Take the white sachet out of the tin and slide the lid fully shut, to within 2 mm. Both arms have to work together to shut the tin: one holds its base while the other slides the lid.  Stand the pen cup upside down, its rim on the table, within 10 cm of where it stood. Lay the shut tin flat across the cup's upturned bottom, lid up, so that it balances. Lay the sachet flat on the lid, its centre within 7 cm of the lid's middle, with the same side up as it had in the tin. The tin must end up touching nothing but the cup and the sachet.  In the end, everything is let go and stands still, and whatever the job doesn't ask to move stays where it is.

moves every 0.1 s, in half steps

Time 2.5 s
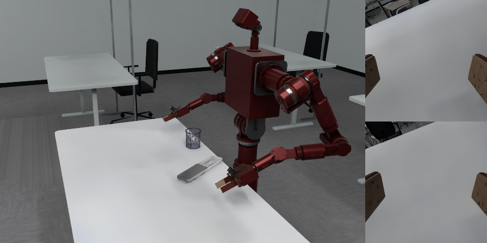C520 R470697796411538474484528595074e603670840 L534699597412540472484530594074e668669633

R503496490501496503500e499498510
R510482463503484509500e494492534 L499496497
R525472433507470519500e487482563 L499496497
R550470413509460524500e479470588 L498496499
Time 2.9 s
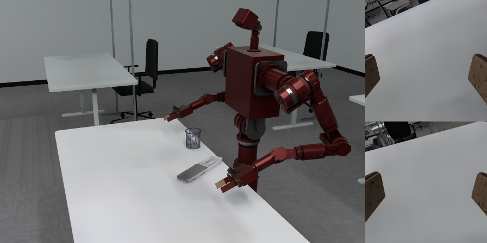C520 R475693785413530461466522591074e601666849 L534699597412540472484530594074e668669633

R576476411510456522500e469456606
R599486426509456519500e460442613
R612498451511460518500e454430611
R615506480512464514500e451424604
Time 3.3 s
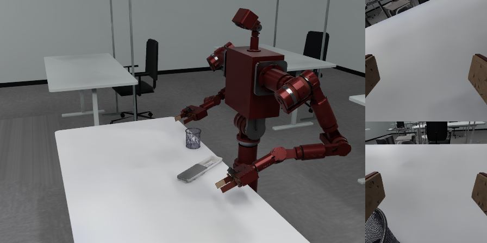C520 R497690771426522436436507577074e593654872 L534699597412540472484530594074e668669633

R606514508510472507500e443420595
R586518527510482503500e449426574
R561516532510488501500e461442551
R535510523506494500500e476464528
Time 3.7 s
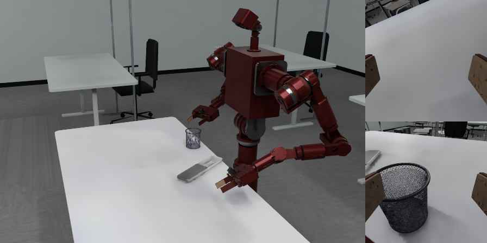C520 R515694776435526428426501567074e583640886 L534699597412540472484530594074e668669633

R512502510e493486510
hold
hold
hold
hold
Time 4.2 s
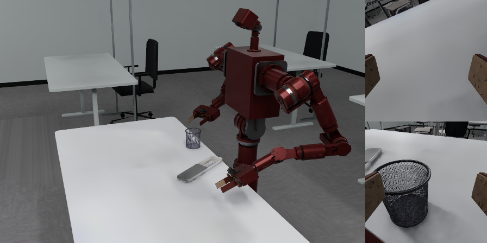C520 R516694776435526428426501567074e583639887 L534699597412540472484530594074e668669633

R497500501530488532460
R497500501559476565460
R500500500564476570482
R500500500564476570492
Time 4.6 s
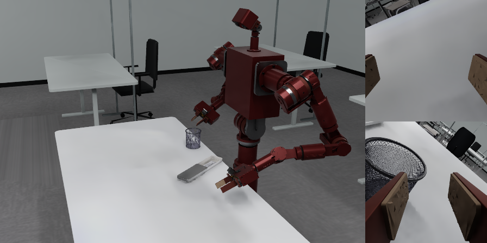C520 R515694777435526428430442542032e587638885 L534699597412540472484530594074e668669633

R500500500564474568500
R500500500564474568500
R500500500564476570500
R499500502564476570500
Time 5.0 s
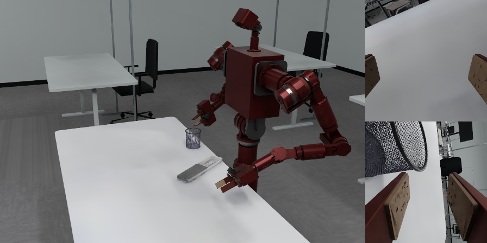C520 R515694777435526429472405490030e593638882 L534699597412540472484530594074e668669633

R499500502564474570500
R500500500564474570500
R500500500564476570500
R500500500564476570500
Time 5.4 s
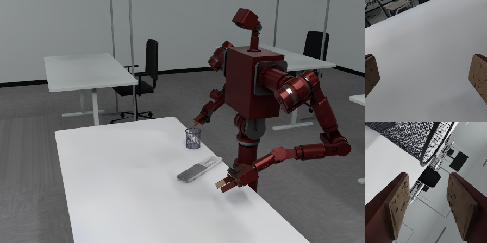C520 R515694777435526428530423444030e598638879 L534699597412540472484530594074e668669633

R500500500566474571500
R500500500566474571500
R500500500564476570500
R500500500564476568500
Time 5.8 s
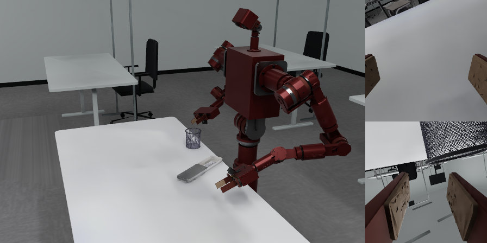C520 R515695777435526429571486431030e602638876 L534699597412540472484530594074e668669633

R500500500535486536500e505498497
R499500502505498506500
hold
hold
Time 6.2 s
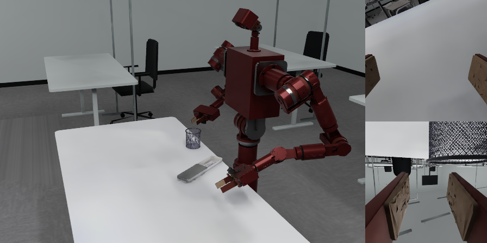C520 R515694777435526429574499433030e602639875 L534699597412540472484530594074e668669633

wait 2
R487500488e485518502
R460502462499502502500e451556503
R447506443e424580503
R461508452500498500500e434562502
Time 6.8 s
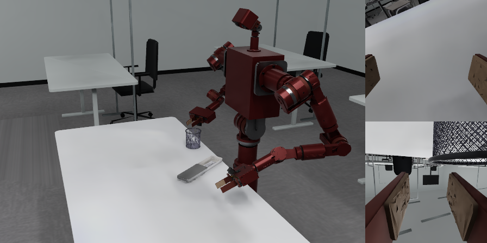C520 R507695769434526429573501432030e594649876 L534699597412540472484530594074e668669633

R483504480e468524502
hold
hold
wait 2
R495502494
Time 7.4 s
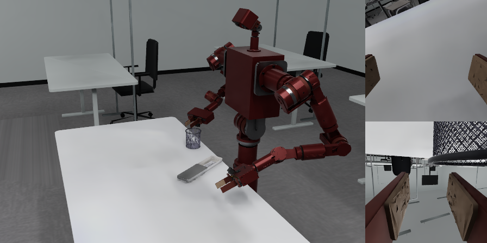C520 R506695767435526429574501433030e590652876 L534699597412540472484530594074e668669633

R491506489
R491506489
R492506491
R492506491
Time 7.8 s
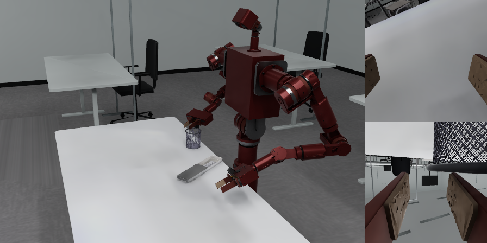C520 R504697765435526429574501433030e588655875 L534699597412540472484530594074e668669633

R494506494
R494506494
R495506494
R497506495
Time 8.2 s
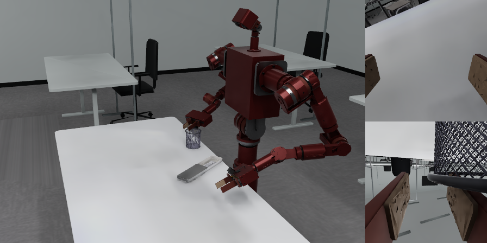C520 R503698764435526429574501433030e587657874 L534699597412540472484530594074e668669633

R497506497
R497506497
R499504497
R498500499500500500470
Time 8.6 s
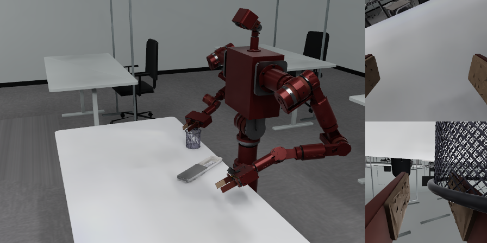C520 R502699763435526429574501433019e587658873 L534699597412540472484530594074e668669633

R500500500500500500470
R500500500500500500492
R500500500500500500492
R500500500500500500492
R500488500
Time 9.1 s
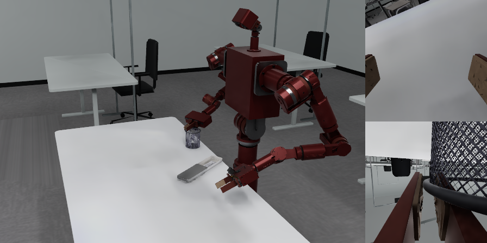C520 R503699763435526429574501433008e587658873 L534699597412540472484530594074e668669633

R500476500
R500486500
Re490498505
hold
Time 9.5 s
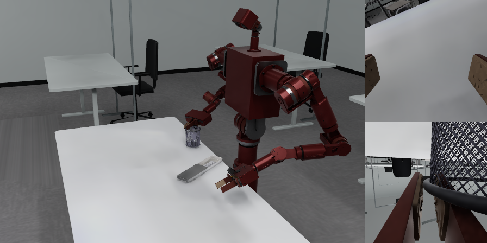C520 R502697764435526429573500432008e586657874 L534699597412540472484530594074e668669633

hold
hold
hold
R500500500470512468492
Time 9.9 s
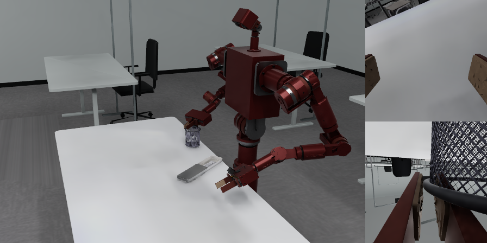C520 R502697763435526429572493431008e586657874 L534699597412540472484530594074e668669633

R500500500441524435492
R500500500434526429492
R500500500434526429492
R500500500436526430492
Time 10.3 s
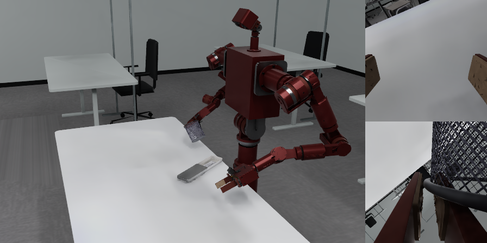C520 R502696763435526429536428440008e587657874 L534699597412540472484530594074e668669633

R500500500436524430492
R500500500434526429492
R500500500436526430492
R503500499436526432492
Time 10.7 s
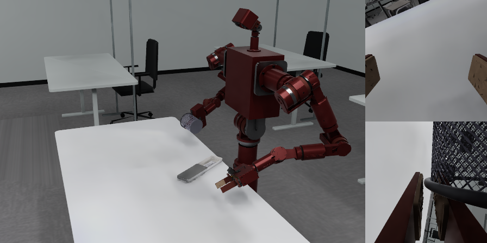C520 R503696763435526429478404484008e586657874 L534699597412540472484530594074e668669633

R501500498434526431493
R500500500434524429493
R500500500436524430493
R500500500436526430493
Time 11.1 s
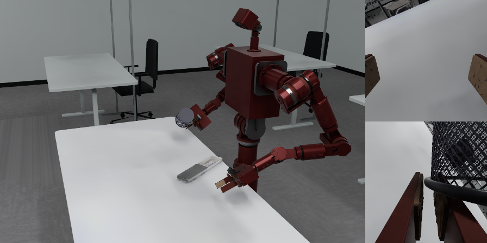C520 R503696763435526429433436537007e583657875 L534699597412540472484530594074e668669633

R501500498436526430493
R501500498436526430493
R500500500434526429493e465498516
R500500500463512463493e471498514
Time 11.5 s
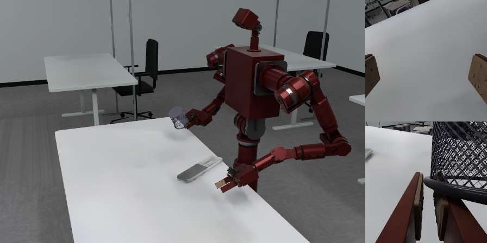C520 R503696763435526429426499567007e580657877 L534699597412540472484530594074e668669633

R500498500495500496493
hold
hold
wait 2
R501504498e506504494
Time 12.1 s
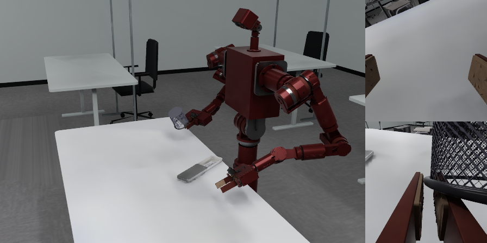C520 R503697763435526428426500567007e579657877 L534699597412540472484530594074e668669633

R499512491500502500493e511512485
R499520483499504502493e510524476
R500528475497504503493e510530468
R500534466e513536460
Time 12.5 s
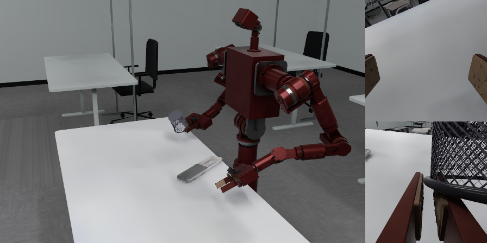C520 R503702759433524430427500569007e582663871 L534699597412540472484530594074e668669633

R502540459499500504493e513540452
R507544452e512540447
R510542447499500504493e511540445
R513538445e511536445
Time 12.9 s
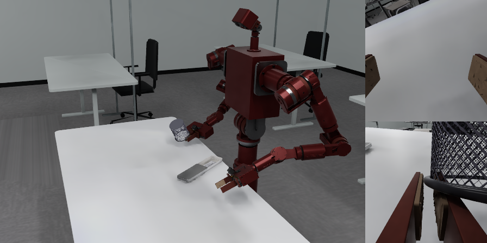C520 R504711749433522430428499569007e584671860 L534699597412540472484530594074e668669633

R515536446497498501493e510530449
R513530452497496501493e507524456
R511520464e504518468
R507512479e502510482
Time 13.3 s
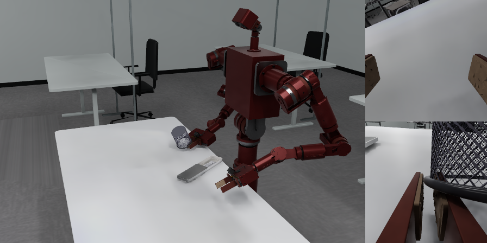C520 R507717740434521428426500568007e586676852 L534699597412540472484530594074e668669633

R503504490e500504492
hold
hold
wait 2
R500510500
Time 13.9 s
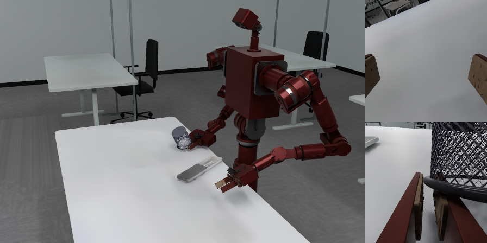C520 R507718739434521428426500568007e585676851 L534699597412540472484530594074e668669633

R500518500
R500514500
R500510500
R500506500500498500514
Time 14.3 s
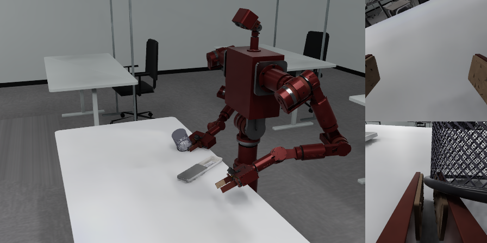C520 R507721739434521428426500568012e584677851 L534699597412540472484530594074e668669633

R500500500500498500508
hold
hold
hold
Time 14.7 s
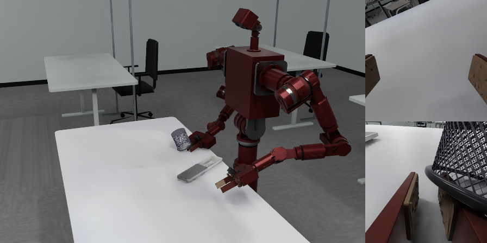C520 R507721739434521428426499567015e584677851 L534699597412540472484530594074e668669633

hold
hold
R508500509512500489500
R515500517522500477500
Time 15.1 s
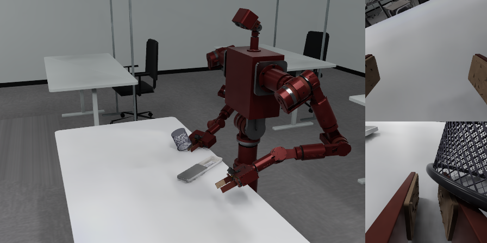C520 R508721740436529429426499567015e587675851 L534699597412540472484530594074e668669633

R513502512513502485500
R514504515514502488500
R517502518521500481500
R514502515516500484500
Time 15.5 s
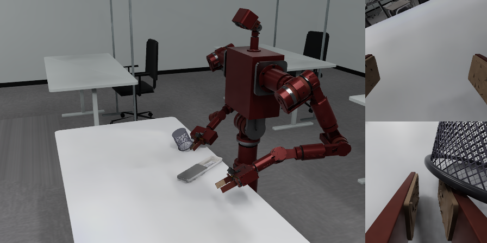C520 R511721743440545434426500567015e599671846 L534699597412540472484530594074e668669633

R515502517516500484500
R519502521521500479500
R514502515516500484500
R513500512515502486500
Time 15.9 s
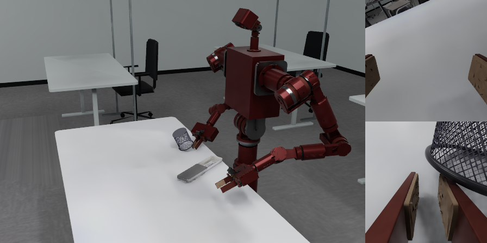C520 R514721747447560441426500567015e606669838 L534699597412540472484530594074e668669633

R516502516520500483500
R513502512516500484500
R509500511506500494500e517492474
R511498512e518484497
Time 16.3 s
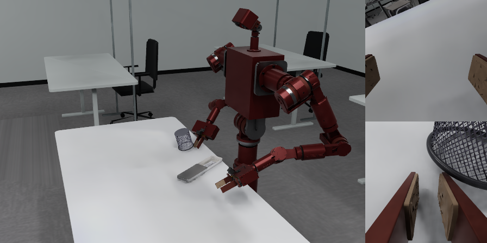C520 R517721750452570447426500567015e611668830 L534699597412540472484530594074e668669633

R513500512
R509500511
R506500508
R506500506
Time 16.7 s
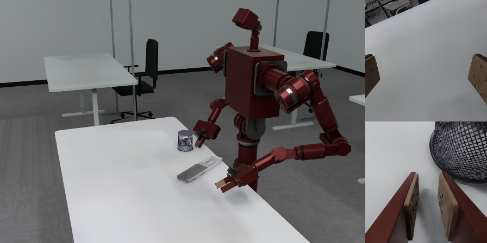C520 R519722752452570447426501567015e613666832 L534699597412540472484530594074e668669633

R508500507
R508500507e513488498
R506500506e512490495
R506500506
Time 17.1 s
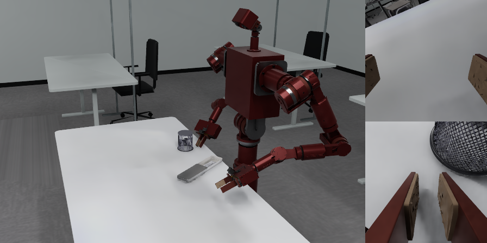C520 R521721753452570447426501567015e614664833 L534699597412540472484530594074e668669633

R505500506
R505500506
R505500506
R503500503
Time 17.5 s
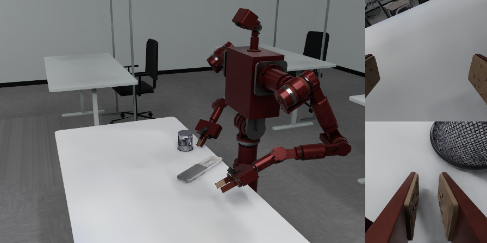C520 R522722754452570447426501567015e615662834 L534699597412540472484530594074e668669633

R505490506502500501540e513490492
R508482509500500500540e519482493
R507490504500500500518
R501498503500500500505
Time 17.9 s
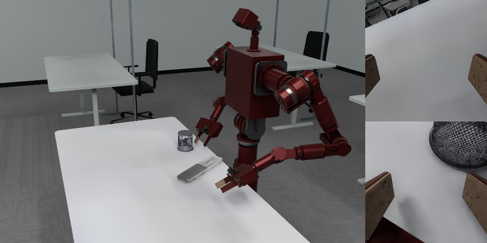C520 R523719755452570447426500567058e617660833 L534699597412540472484530594074e668669633

hold
hold
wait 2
L497500503e496502499
L484504512504502499500e485512493
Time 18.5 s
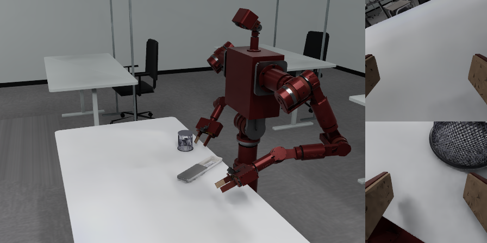C520 R523719756452570447426500567059e617660833 L533699598412540473484530594074e667670632

L465508525508504496500e469524484
L449510541511508493500e453534477
L440514559513514492500e438540470
L433516580514520488500e427542465
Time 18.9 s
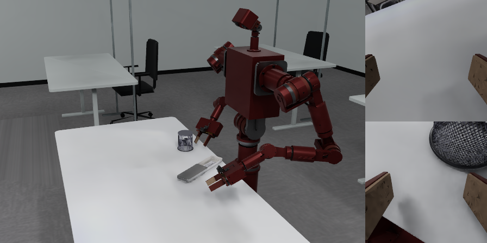C520 R523719756452570447426500567059e617660833 L522703609414548484494522597074e656677627

L433514600511530485500e414542460
L442514618508538482500e406538458
L457514631505546478500e401532456
L476512637499552477500e395524454
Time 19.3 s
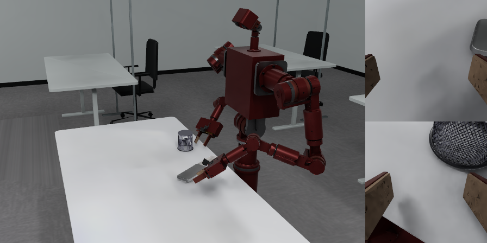C520 R523719756452570447426500567059e617660833 L512707636422561513528516595074e636685618

L497510631493558475500e393516454
L517510619486562477500e396508457
L534512599482560478500e404500459
L546514575479556479500e413494464
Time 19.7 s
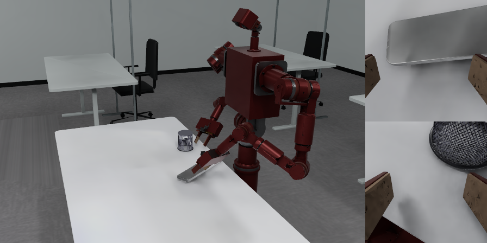C520 R523719756452570447426500567059e617660833 L518710660447577536570515570074e615686609

L547512550480550483500e426490468
L545512531481542486500e441488475
L535510515487530489500e457490482
L519504506492518493500e476494490
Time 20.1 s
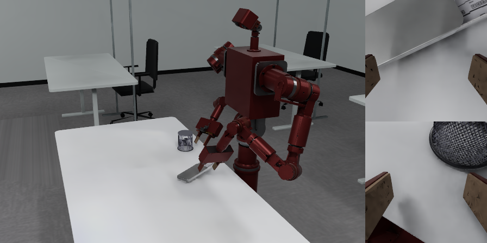C520 R523719756452570447426500567059e617660833 L526713666465585539587515547074e604684604

L506500500497506497500e489498496
hold
hold
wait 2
L499502516500508500500e486500504
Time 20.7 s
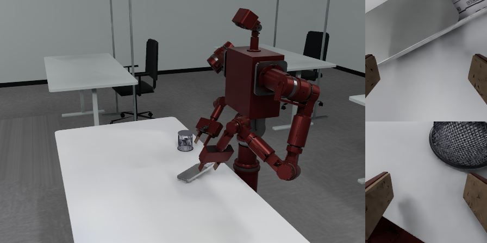C520 R523719756452570447426500567059e617660833 L527713667468586539589514543074e600684604

L498502558496528499500e448494513
L500500601492552498500e397484526
L506496621489572496500e363466536
L514496616480582496500e345446546
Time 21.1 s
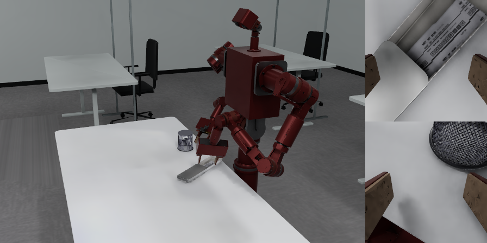C520 R523719756452570447426500567059e617660833 L529713689489590542599513499074e580678610

L515496591471584497500e343424553
L514496555467578498500e357410554
L507496523467566498500e385408552
L501494504471548497500e419422544
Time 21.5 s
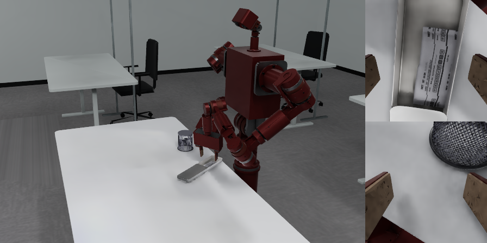C520 R523719756452570447426500567059e617660833 L532713699509598520584503445074e553662620

L499496497482526498500e454452527
L497498497494510500500e484482510
hold
hold
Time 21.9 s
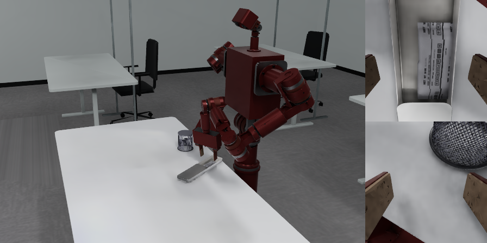C520 R523719756452570447426500567059e617660833 L531713698511598514579500438074e548657623

hold
hold
L495510503500500500486
L488520505500500500486
L484522503
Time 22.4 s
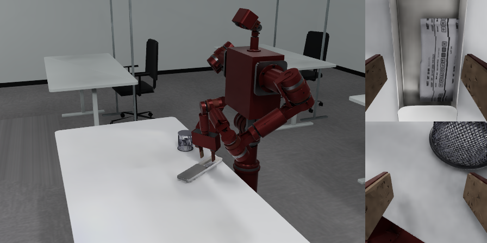C520 R523719756452570447426500567059e617660833 L529715699511598513579499438061e548657624

L489516503
L496518501
L500524500
L500518500e495494494
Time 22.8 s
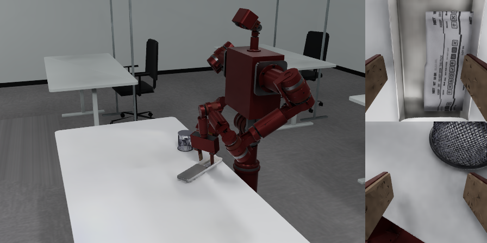C520 R523719756452570447426500567059e617660833 L529719699511598514579499438061e548658624

L500514500e493492496
L498514499
L497508501500500500489
L497502503500500500489
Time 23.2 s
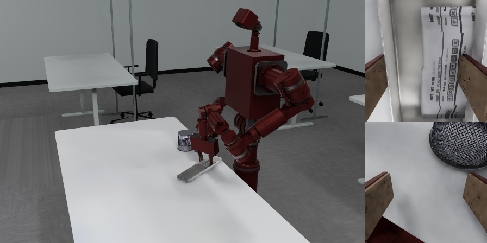C520 R523719756452570447426500567059e617660833 L528721699511598513579499439053e548657624

L496500505500500500487
L494500505500500500488
L497500501500500500495
hold
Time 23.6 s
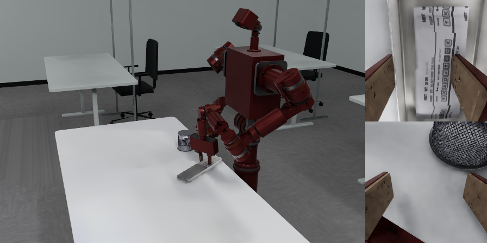C520 R523719756452570447426500567059e617660833 L528722700511598514579500439042e548657625

L498494499
L497486501
L497482501e486480498
L500478500e485478495
L501486498499500502494
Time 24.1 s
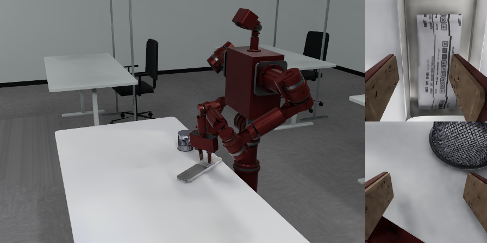C520 R523719756452570447426500567059e617660833 L528718700511598514579500438039e545654624

L503496497500500500494
L506498495
L506498495
L503498497
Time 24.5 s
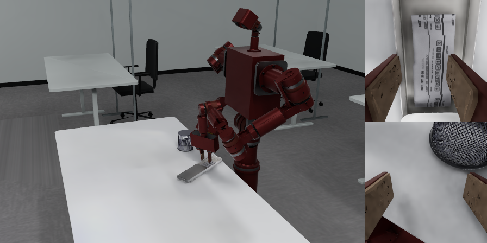C520 R523719756452570447426500567059e617660833 L528717699511598513579500438036e545654623

L503500497
L505500497
L505498497e494490492
L503498497e492488491
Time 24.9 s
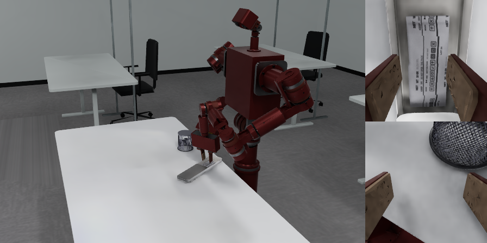C520 R523719756452570447426500567059e617660833 L529717698511598513579499438036e545653622

L502498494
L503500497
L503500497
L505498497
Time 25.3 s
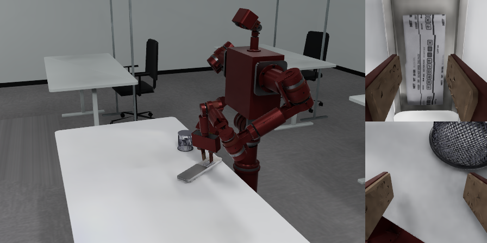C520 R523719756452570447426500567059e617660833 L530717698511598514579500438036e545653621

L503498497
hold
hold
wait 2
L500508500
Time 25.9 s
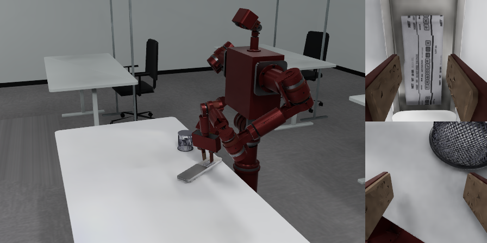C520 R523719756452570447426500567059e617660833 L530717698511598514579499438036e545653621

L499514502
L499516502
L499520502
L497514501
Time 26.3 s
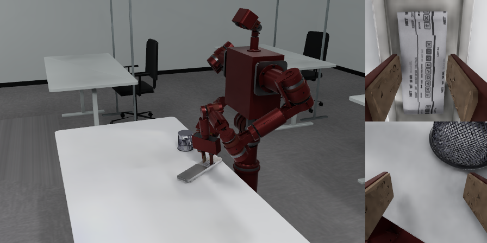C520 R523719756452570447426500567059e617660833 L530720698511598513579499439036e546654621

L497506501
L500502500500498500511
L500500500500498500511
hold
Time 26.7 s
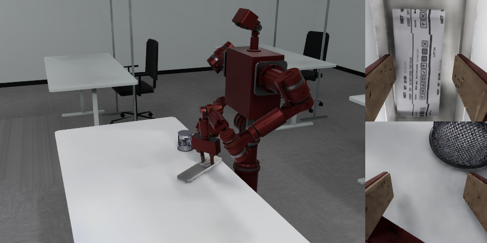C520 R523719756452570447426500567059e617660833 L530721698511598513579499439046e546654621

hold
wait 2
L500506500
L500510500
L500512500
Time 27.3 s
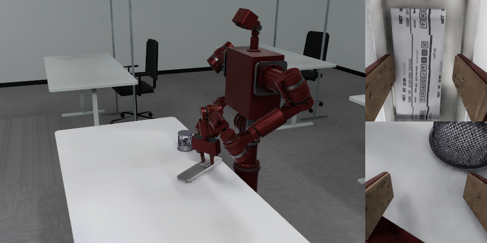C520 R523719756452570447426500567059e617660833 L530722698511598514579499439046e546655621

L500512500
L500506500500500500484
L500504500500500500484e494492498
L503502499500500500493
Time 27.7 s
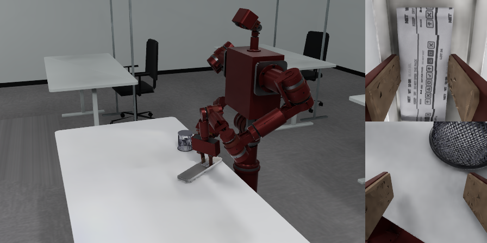C520 R523719756452570447426500567059e617660833 L529722699510598514579501439037e546654621

L501498498500500500494
L501500498498500499494
L502496501498500499504
L504492501
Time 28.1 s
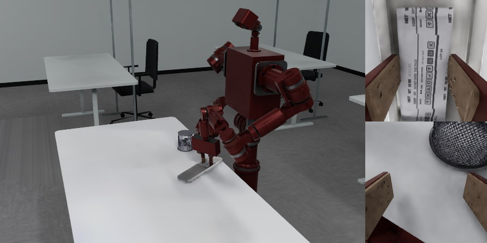C520 R523719756452570447426500567059e617660833 L530722698511599514579500439036e545654621

L509492505
L510492507
L506496506
L503494503
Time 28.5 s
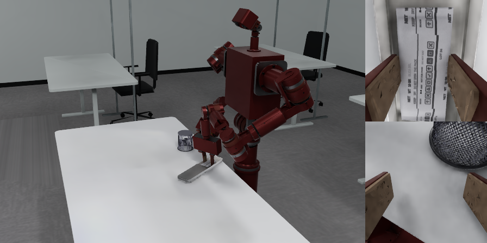C520 R523719756452570447426500567059e617660833 L532721699511599513579499439036e545653622

L503488503
L501480503
L500474500
L500472500
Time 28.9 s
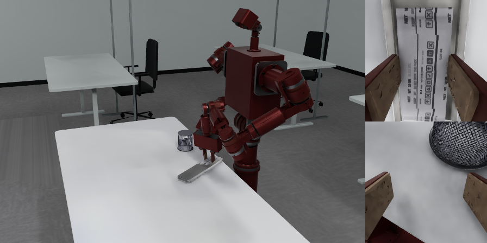C520 R523719756452570447426500567059e617660833 L532716699511599513579499439036e544652622

L500476500
L500488500
hold
hold
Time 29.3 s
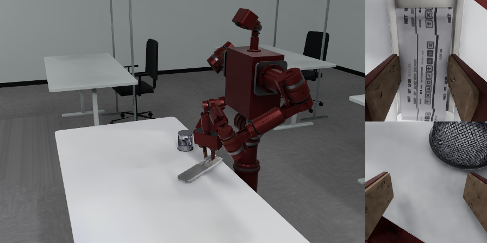C520 R523719756452570447426500567059e617660833 L532714699511599513579499439036e543651621

hold
L488504486e499496489
L459508449e495486463
L428510410498500499500e493472435
L415506391e494464427
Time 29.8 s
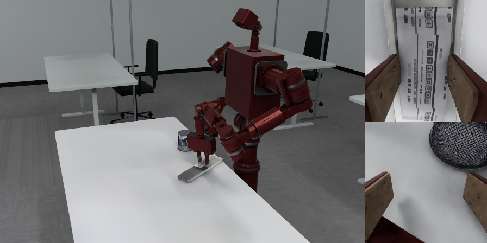C520 R523719756452570447426500567059e617660833 L522716686512599512578498438036e543647613

L421498398e499464430
L448494431501498503500e502476453
L479496473e503490478
L495500494
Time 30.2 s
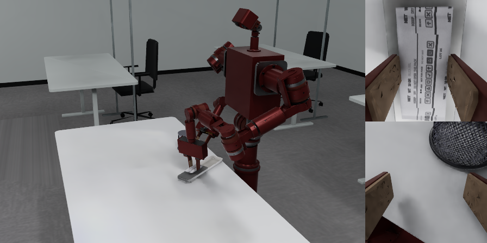C520 R523719756452570447426500567059e617660833 L512715674511599513579499439036e543643604

hold
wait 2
L500506500
L503512499
L503510499500502500500
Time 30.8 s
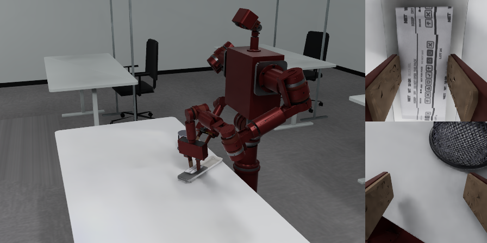C520 R523719756452570447426500567059e617660833 L513716674511599513579500439036e543643604

L500508500
L498508499
L500504500500500500515
L500502500500500500515
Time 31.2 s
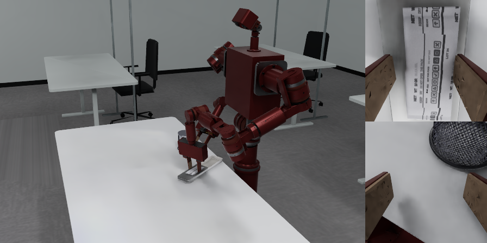C520 R523719756452570447426500567059e617660833 L513717674511599513579500438048e543644604

hold
hold
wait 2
L500488500
L500476500
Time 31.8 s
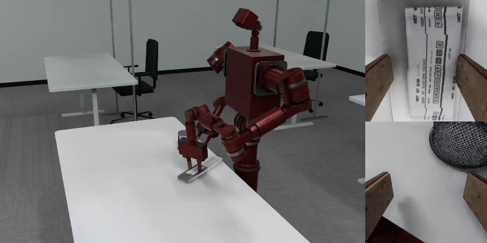C520 R523719756452570447426500567059e617660833 L513716674511599513578500438050e543643604

L500482500
L500484500500500500472
L500480500500500500472
L500486500500500500492
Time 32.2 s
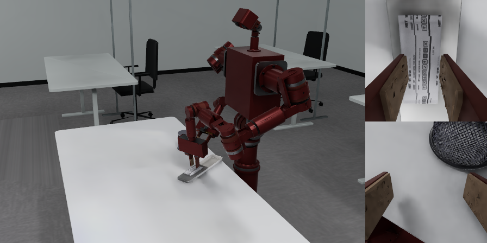C520 R523719756452570447426500567059e617660833 L513712674511599513578500438024e542641604

hold
hold
hold
hold
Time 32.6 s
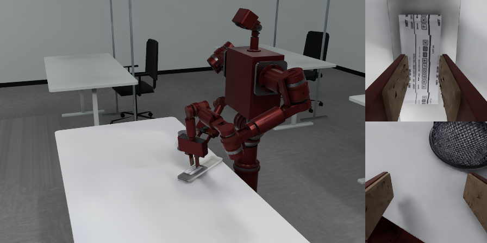C520 R523719756452570447426500567059e617660833 L513712674511599513578500438023e542642604

L482502490e502504501
L444504459498500506500e507514498
L416510421495498509500e515524492
L417518396494498506500e519528493
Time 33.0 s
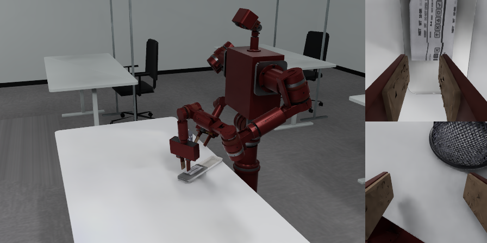C520 R523719756452570447426500567059e617660833 L499713662506599511578502438023e544644603

L439522395493498502500e518526495
L470518428494498498500e511518499
L492510472e504506501
L499502496
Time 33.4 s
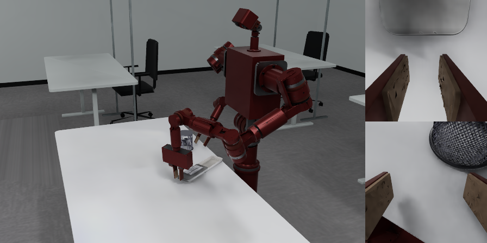C520 R523719756452570447426500567059e617660833 L493716649507599508579500439023e546648602

hold
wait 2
R500498492499500497500e498504493
R506494468494498492500e486518491
R510490440488496486500e469536490
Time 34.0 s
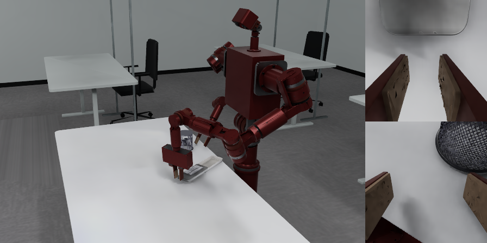C520 R523719751456570444426506567059e614663832 L493716649507599508579500439023e546648602

R517484419483492482500e454550487
R525478407482488478500e438560483
R532476405486486472500e421568477
R540476412491484470500e408568473
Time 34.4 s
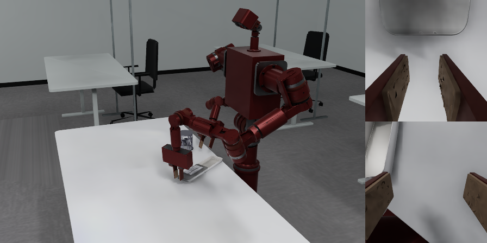C520 R530714732475570433424529559059e600676828 L493716649507599508579500439023e546648602

R544478428498482472500e398564472
R542484448506482475500e392556470
R537492470513484479500e388548469
R529500488520488483500e389536471
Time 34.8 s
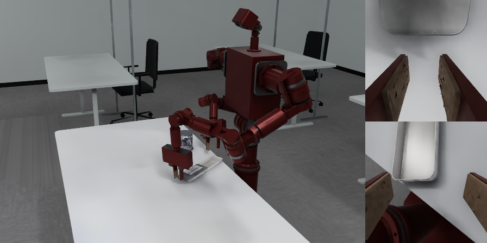C520 R539712722497577436425541553059e578687822 L493716649507599508579500439023e546648602

R515506505524492489500e394528471
R505508516525496495500e405518474
R499508523523498499500e422510480
R495506522519500500500e442504484
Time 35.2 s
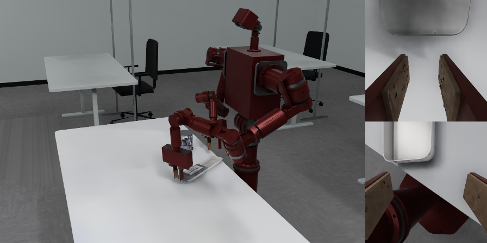C520 R541714726503587451426535558059e559691817 L493716649507599508579500439023e546648602

R494504513511500499500e465502491
R496502505e488500498
hold
hold
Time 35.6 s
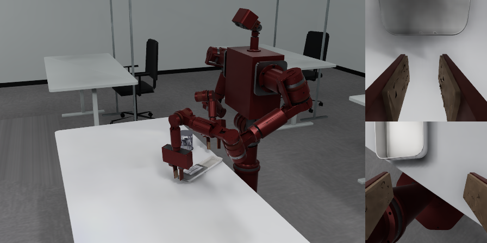C520 R540714727502589454426533559059e555691814 L493716649507599508579500439023e546648602

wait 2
R509504490505498497500e493500483
R530518472518496491500e471500440
R546526460533492487500e445492395
R544522466547488496500e433478366
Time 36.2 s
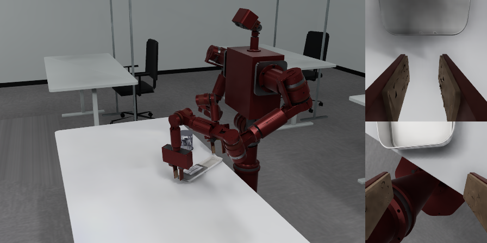C520 R548718722510596472426526562059e548690801 L493716649507599508579500439023e546648602

R527510481553488510500e434464362
R503498497546492519500e448460385
R493494502531496516500e468470427
R496494499510498507500e488486471
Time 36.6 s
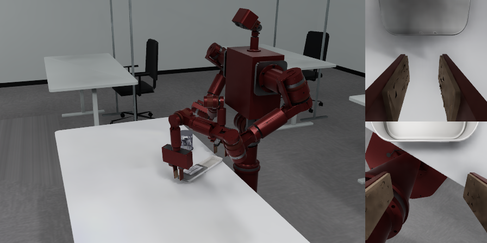C520 R549719721502600501422501562059e538684780 L493716649507599508579500439023e546648602

hold
hold
hold
hold
R497506495500500500514 L502506501
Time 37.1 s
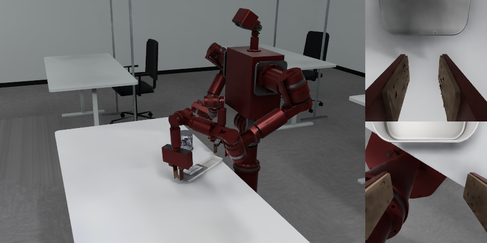C520 R549719720501600501422500562065e538683779 L493716649507599508579500439023e546648602

R495510490500500500514 L501510503
R497508491 L501510503
R496508492 L502510501
R496508492 L502510501
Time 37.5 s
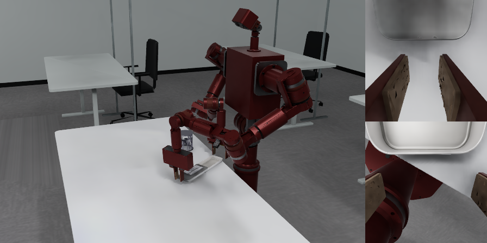C520 R548721719501600501422500563073e538683779 L494718650507599508579500438023e547649603

R496506492 L502508501
R499502496 L500504500
R497502497 L500504500
R495504494 L500506500
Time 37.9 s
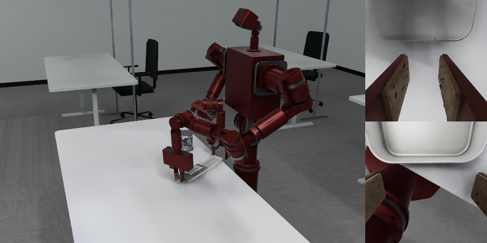C520 R547722718501600501422500563073e537683779 L494719650507599508579500439023e547649603

R495502494 L500506500
R497502495 L500504500
R497502495 L500504500
R497502497 L500504500
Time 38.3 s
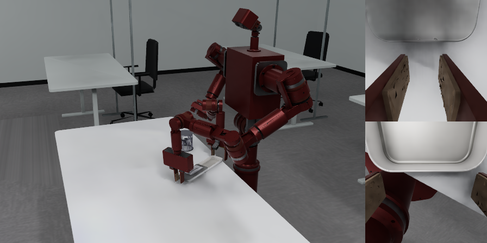C520 R547722717501600501422500563073e537683778 L494720650507599508579500439023e547649603

R497502497 L500504500
R495502494 L500504500
R497502497
R499500497 L502502501
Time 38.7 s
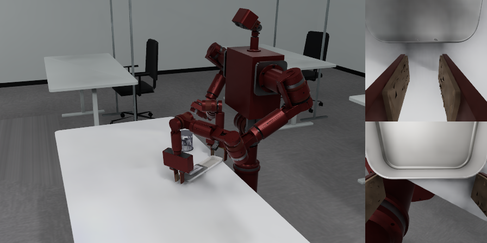C520 R546723716501600501422500562073e537683778 L494721650507599508579500439023e547650603

R497500495 L502504501
R497500495
R497500497 L499502502
R497500497 L499504502
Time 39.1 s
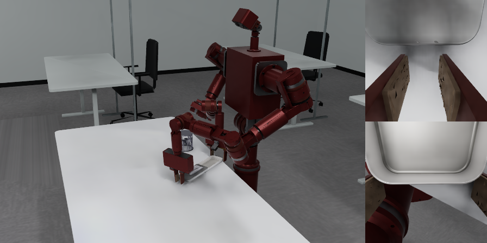C520 R545723716501600502422500562073e537682777 L494722650507599508579500438023e548650603

R497500495 L501504503
R497498495
hold
hold
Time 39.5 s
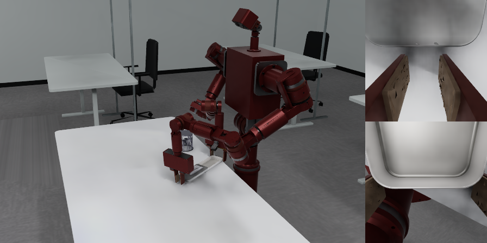C520 R545723715501600502422500562073e536682777 L495722650507599508579499438023e548650603

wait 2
R499500497 L501500503
R498500493 L501500504
R499500496500500500482 L503502505
R501500498500500500482 L506500508
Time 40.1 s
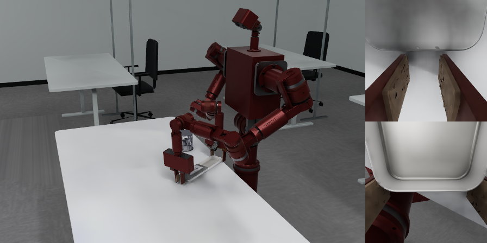C520 R545723714501600502422500562065e536682776 L495722651507599508579500438023e548651604

R500500500500500500491 L508500513
R500500500500500500491 L512500516
R500500500500500500491 L515500517
L517500520
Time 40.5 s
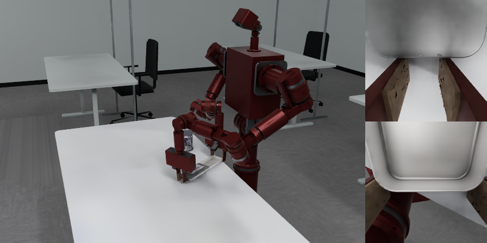C520 R545723714501600502422500562065e536682776 L497722655506599508579500439023e548652604

L515500519
L517500520
L518500522
L515500519
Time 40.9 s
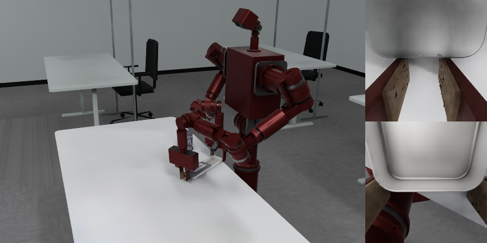C520 R545723714501600502422500562065e536682776 L501722659506599508579500438023e549653606

L515500519
L516500522
L515500519
L517500520
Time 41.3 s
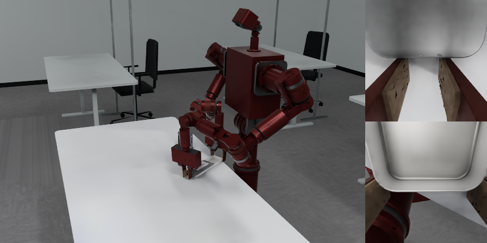C520 R545723714501600502422500562065e536682776 L504722664506599508579500438023e549654607

L518500522
L515500519
L515500519
L516500522
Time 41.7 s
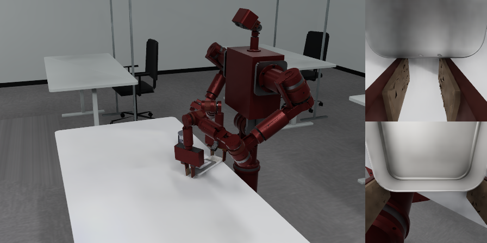C520 R545723714501600502422500562065e536682776 L508722668507599508579500438023e550656609

L517502520
L515500517
L514500517
L512500516
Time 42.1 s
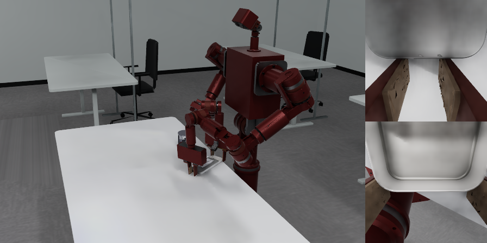C520 R545723714501600502422500562065e536682776 L511722672507599508579500438023e550657611

L510500514
L511500512
L509500511
L507500511
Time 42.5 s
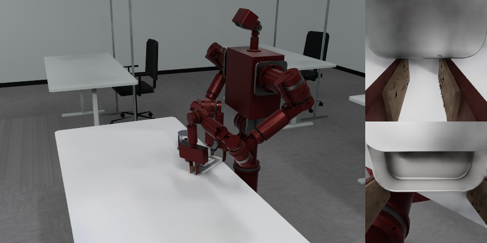C520 R545723714501600502422500562065e536682776 L513722674507599508579500438023e551658612

L507500511
L508500509
L506500508
L506500508
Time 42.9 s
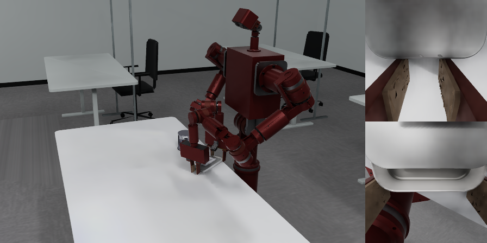C520 R545723714501600502422500562065e536682776 L514722676507599508579500438023e551658613

L506500506
L505500506
L503500505
L505500506
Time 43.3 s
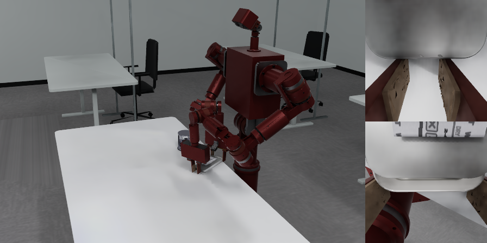C520 R545723714501600502422500562065e536682776 L515722677507599508579500438023e551659614

L505500506
L503500503
L503500503
L503500503
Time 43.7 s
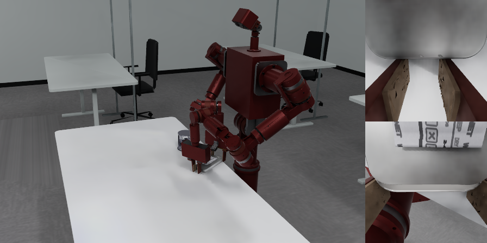C520 R545723714501600502422500562065e536682776 L515722678507599508579500438023e551659614

L503500503
L503500505
L503500505
L505498506
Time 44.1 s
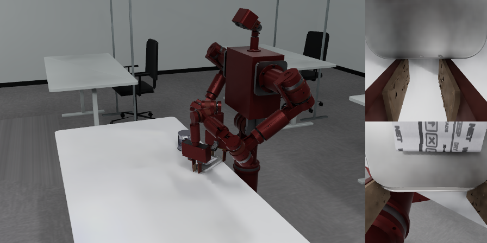C520 R545723714501600502422500562065e536682776 L516722678506600507579500438023e551659614

L505500504
L505500506
L503500505
hold
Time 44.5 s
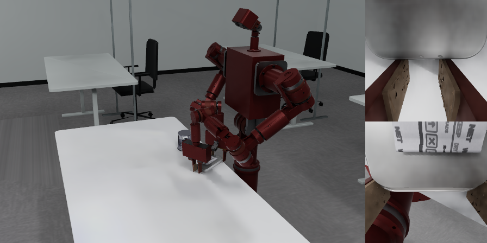C520 R545723714501600502421500562065e536682776 L516722679506600507579499439023e551659615

hold
hold
R498500499500500500514 L497498495
R500500500500500500509 L493496489
R501492503 L491488489500500500540
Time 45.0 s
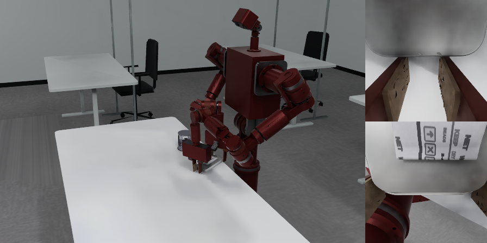C520 R545722714501600502422500562073e536682776 L516722678507599508579499438036e551659614

R505484506 L491480489500500500540
R503484503 L492484491500500500525
R500486500 L495490494500500500511
R500486500 L499492497
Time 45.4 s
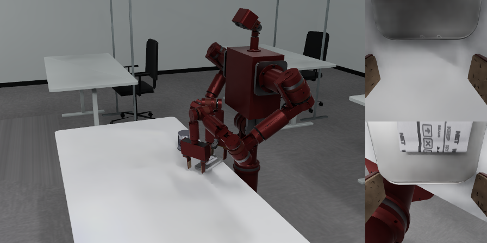C520 R545719715501600502422499562073e536681775 L514719677507599508579500438074e550657613

R500488500 L498494499
R500490500 L499494497
R500490500 L499494497
R500490500 L498496499
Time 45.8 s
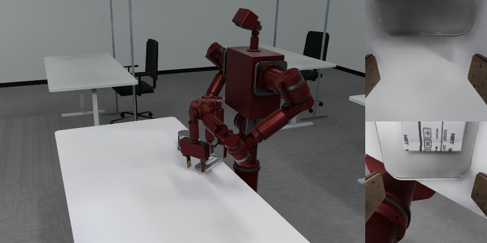C520 R545717715501600502422499562073e536680774 L514718676507599508579500438074e550657613

R500492500 L498496499
R500492500 L501496498
R502492501 L501496498
R502494501 L498496499
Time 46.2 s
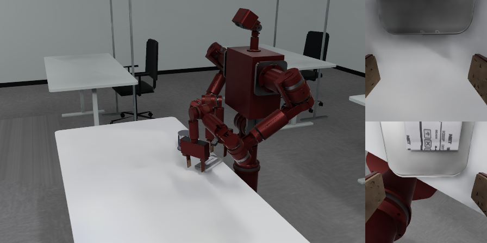C520 R545715715501600502422499562073e535680773 L514717676507599508579500438074e549657613

R500496500
R500496500e487494496 L500498500
R500494500e487494496 L501498498
R499494502 L499496497
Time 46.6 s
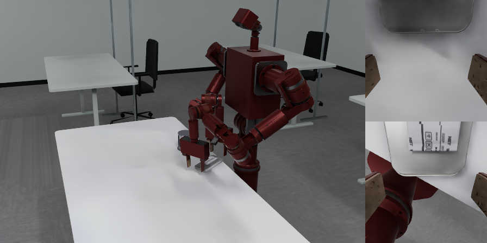C520 R545714714501600501422500562073e534679773 L514717676507599508579500438074e549656613

R499494502 L498496499
R500494500
R500496500 L501498498
R502496501 L501496498
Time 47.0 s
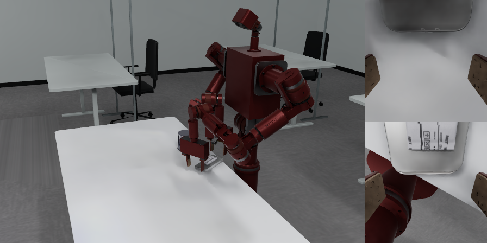C520 R545713715501600502422499562073e534679772 L514716676507599508579500438074e549656612

R502494501 L498496499
R500496500
Re488496498
Re488496498
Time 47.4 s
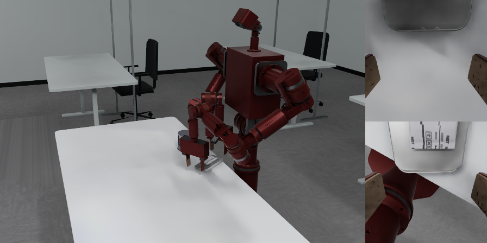C520 R545712714501600501422500562073e533678772 L513716676507599508579500438074e549656612

hold
hold
L493478443490498499500e496484474
L485432342471492497500e489454427
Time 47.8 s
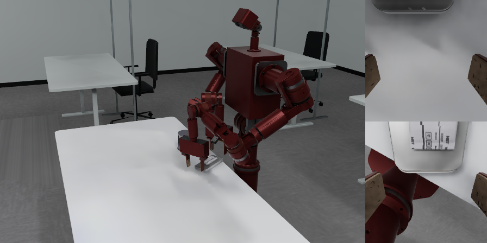C520 R545712714501600501422500562073e532678772 L513711665508600501580495440074e548654609

L487420328469492499500e492448420
L493460414485496500500e498472460
L498492485
hold
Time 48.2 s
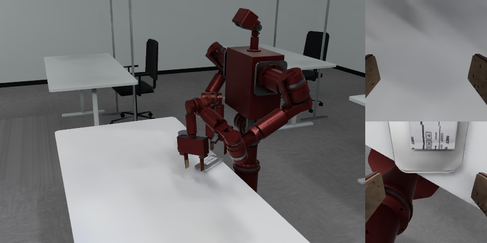C520 R545712714501600501422500562073e532678772 L511703649508599491581488443074e547648600

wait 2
R493502487496500501500e499502504
R471508457480502504500e495506515
R446512431464502508500e490514532
R430506423459502510500e490516539
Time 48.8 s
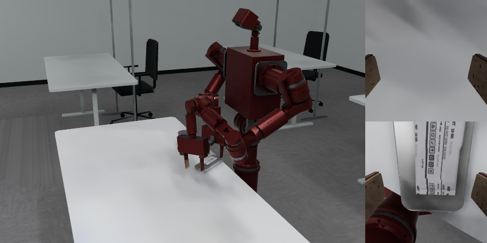C520 R537714703497598483422508562073e531680776 L511703649508599492581488443074e547648600

R430498436462504513500e490514537
R452496460476504511500e494510525
R481498486491500503500e499504510
hold
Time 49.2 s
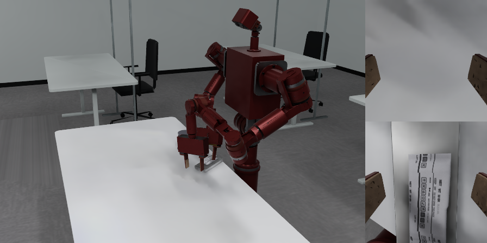C520 R529713696491594468422513561073e530682781 L511703649508599492581488443074e547648600

hold
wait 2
R500508500
R503518499500498500500
R503520499
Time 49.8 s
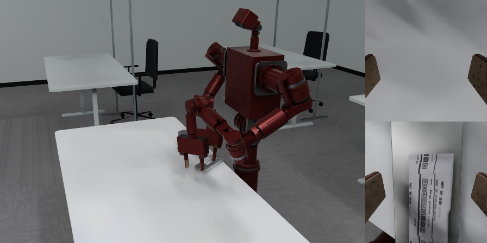C520 R529715696491594467422514561073e530682781 L511703649508599492581488443074e547648600

R500516500
R504510499
R508506496
R508502496e493496496
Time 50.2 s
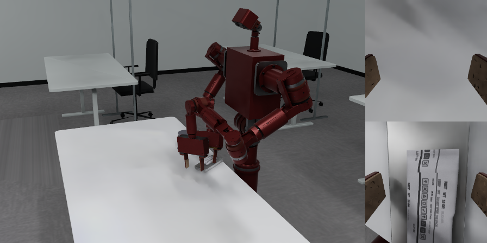C520 R530717696491594468422514561073e531683782 L511703649508599492581488443074e547648600

R508500496e493496496
R505506497
R504510499
R504510501
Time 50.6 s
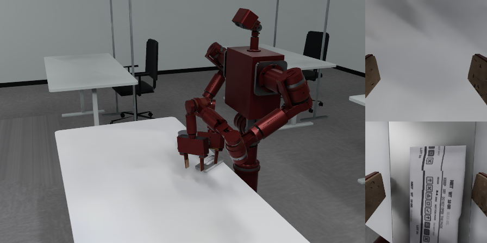C520 R531718695491594467421514560073e531682782 L511703649508599492581488443074e547648600

R506512502
R506512500509500511500
R504510501518500522500
R503504499514500517500
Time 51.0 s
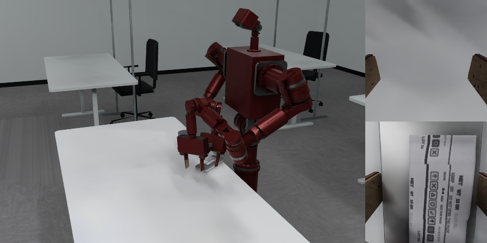C520 R532721695483595475421502561073e532681778 L511703649508599492581488443074e547648600

R501500498505500506484
R500500500500500500484e510504501
R500500500500500500487e512504502
R500502500500500500487
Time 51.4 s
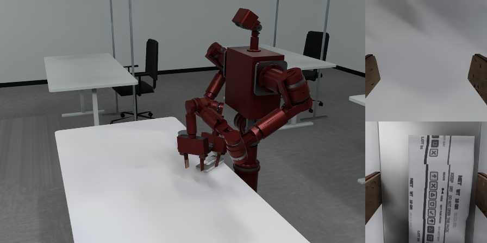C520 R532721695481595476421500561072e534681777 L511703649508599492581488443074e547648600

R500500500500498500487
R502494501
R501490503
R501482503
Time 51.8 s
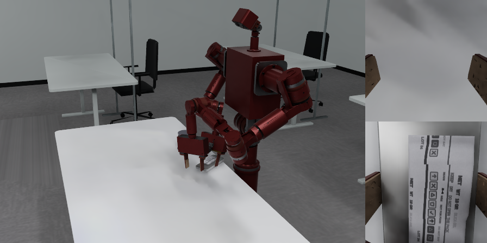C520 R532720696481595476421499561072e534681776 L511703649508599492581488443074e547648600

R502476501
R500480500e511500493
R500490500e511502497
hold
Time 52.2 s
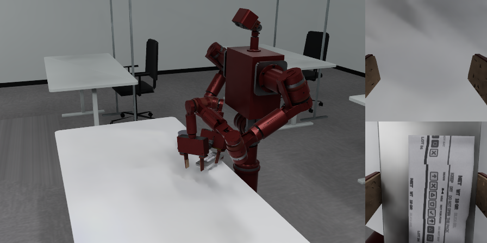C520 R532717696481595476421499561072e534680775 L511703649508599492581488443074e547648600

hold
hold
R486488510500504500490e491498503
R451454537501512498490e458490508
R418418567501518498490e426480515
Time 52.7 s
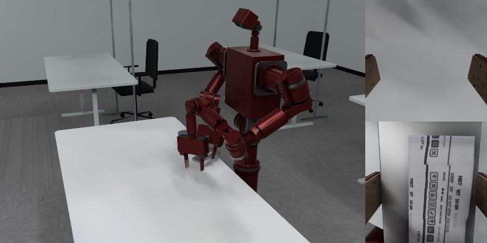C520 R526709701481596478424500565072e528679776 L511703649508599492581488443074e547648600

R407400584499520502490e412470519
R416404580498516506490e419468518
R447438557501510504490e446476510
R478476523e480490504
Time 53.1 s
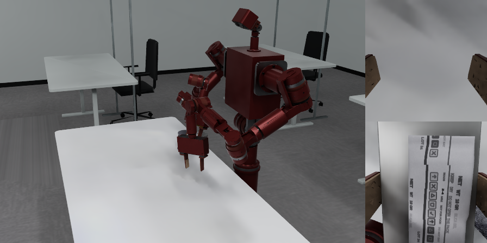C520 R511693715476595480432499573072e514674779 L511703649508599492581488443074e547648600

R496496505
hold
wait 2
R494502513500498500490e498506514
R478506550499494496490e490516551
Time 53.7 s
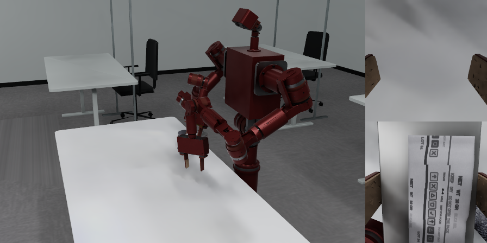C520 R510693718477595479430499572072e514674783 L511703649508599492581488443074e547648600

R462508593498488493490e485524594
R457508623497484495490e487526622
R460504632500486500490e493520628
R470500616501488504490e499510609
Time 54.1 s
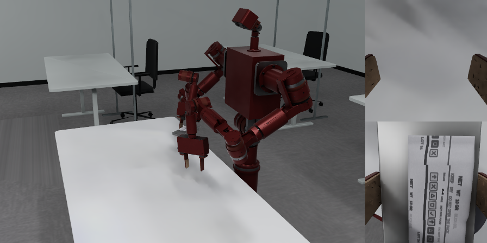C520 R502694743482595476422501563072e511679805 L511703649508599492581488443074e547648600

R482500576501492503490e502504574
R492500531e500500527
R500500506
hold
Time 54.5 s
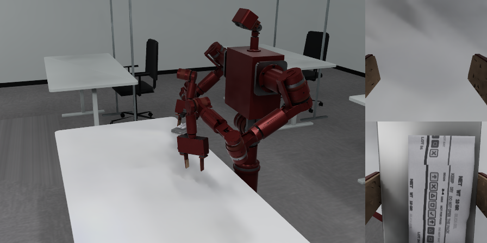C520 R500694750481595476421500561072e512679813 L511703649508599492581488443074e547648600

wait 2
R499508496
R500516492
R501512496
R500508500
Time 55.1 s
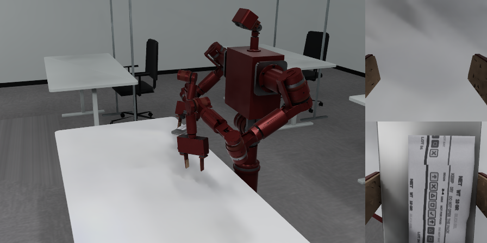C520 R501695749481595475421500561072e513680814 L511703649508599492581488443074e547648600

R500510500
R500506500500500500514
hold
hold
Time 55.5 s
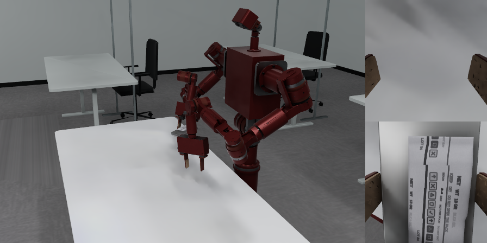C520 R501696749481595475421500561074e513680814 L511703649508599492581488443074e547648600

hold
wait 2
R500490500
R500480500
R500476500
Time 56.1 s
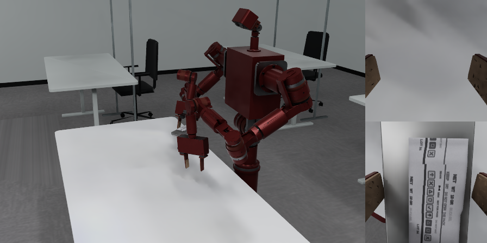C520 R501694750482595476421500561074e512679813 L511703649508599492581488443074e547648600

R500474500
R499472497e472482483
R499480497e474482490
R498492499
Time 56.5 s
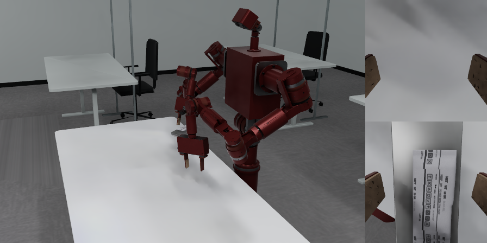C520 R500689749482595476421500561074e507676809 L511703649508599492581488443074e547648600

hold
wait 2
R500478500498496499500e488490486
R501440498496490499500e468474461
R501434498494490498500e468470456
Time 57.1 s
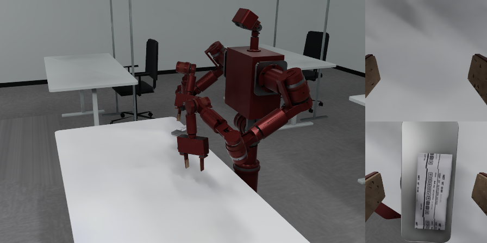C520 R501682749484595474418502558074e504674805 L511703649508599492581488443074e547648600

R500468500e486484479
R499494502
hold
hold
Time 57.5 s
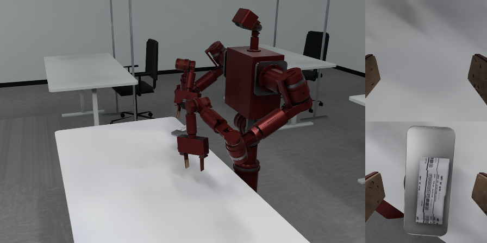C520 R500679749484595472418503557074e502672803 L511703649508599492581488443074e547648600

hold
hold
hold
hold
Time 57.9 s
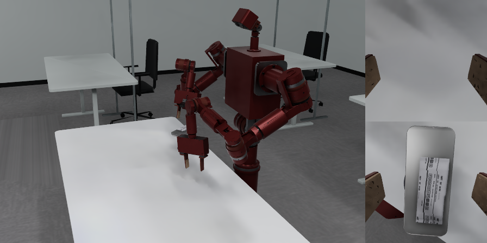C520 R500679749484595472418503557074e502672803 L511703649508599492581488443074e547648600

hold
hold
hold
hold
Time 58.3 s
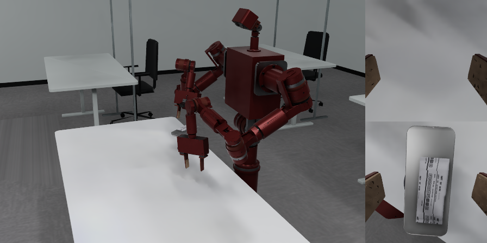C520 R500679749484595472418503557074e502672803 L511703649508599492581488443074e547648600

hold
hold
hold
hold
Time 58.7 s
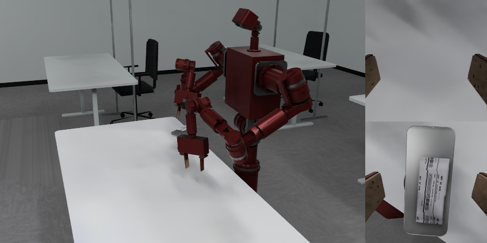C520 R500679749484595472418503557074e502672803 L511703649508599492581488443074e547648600

done
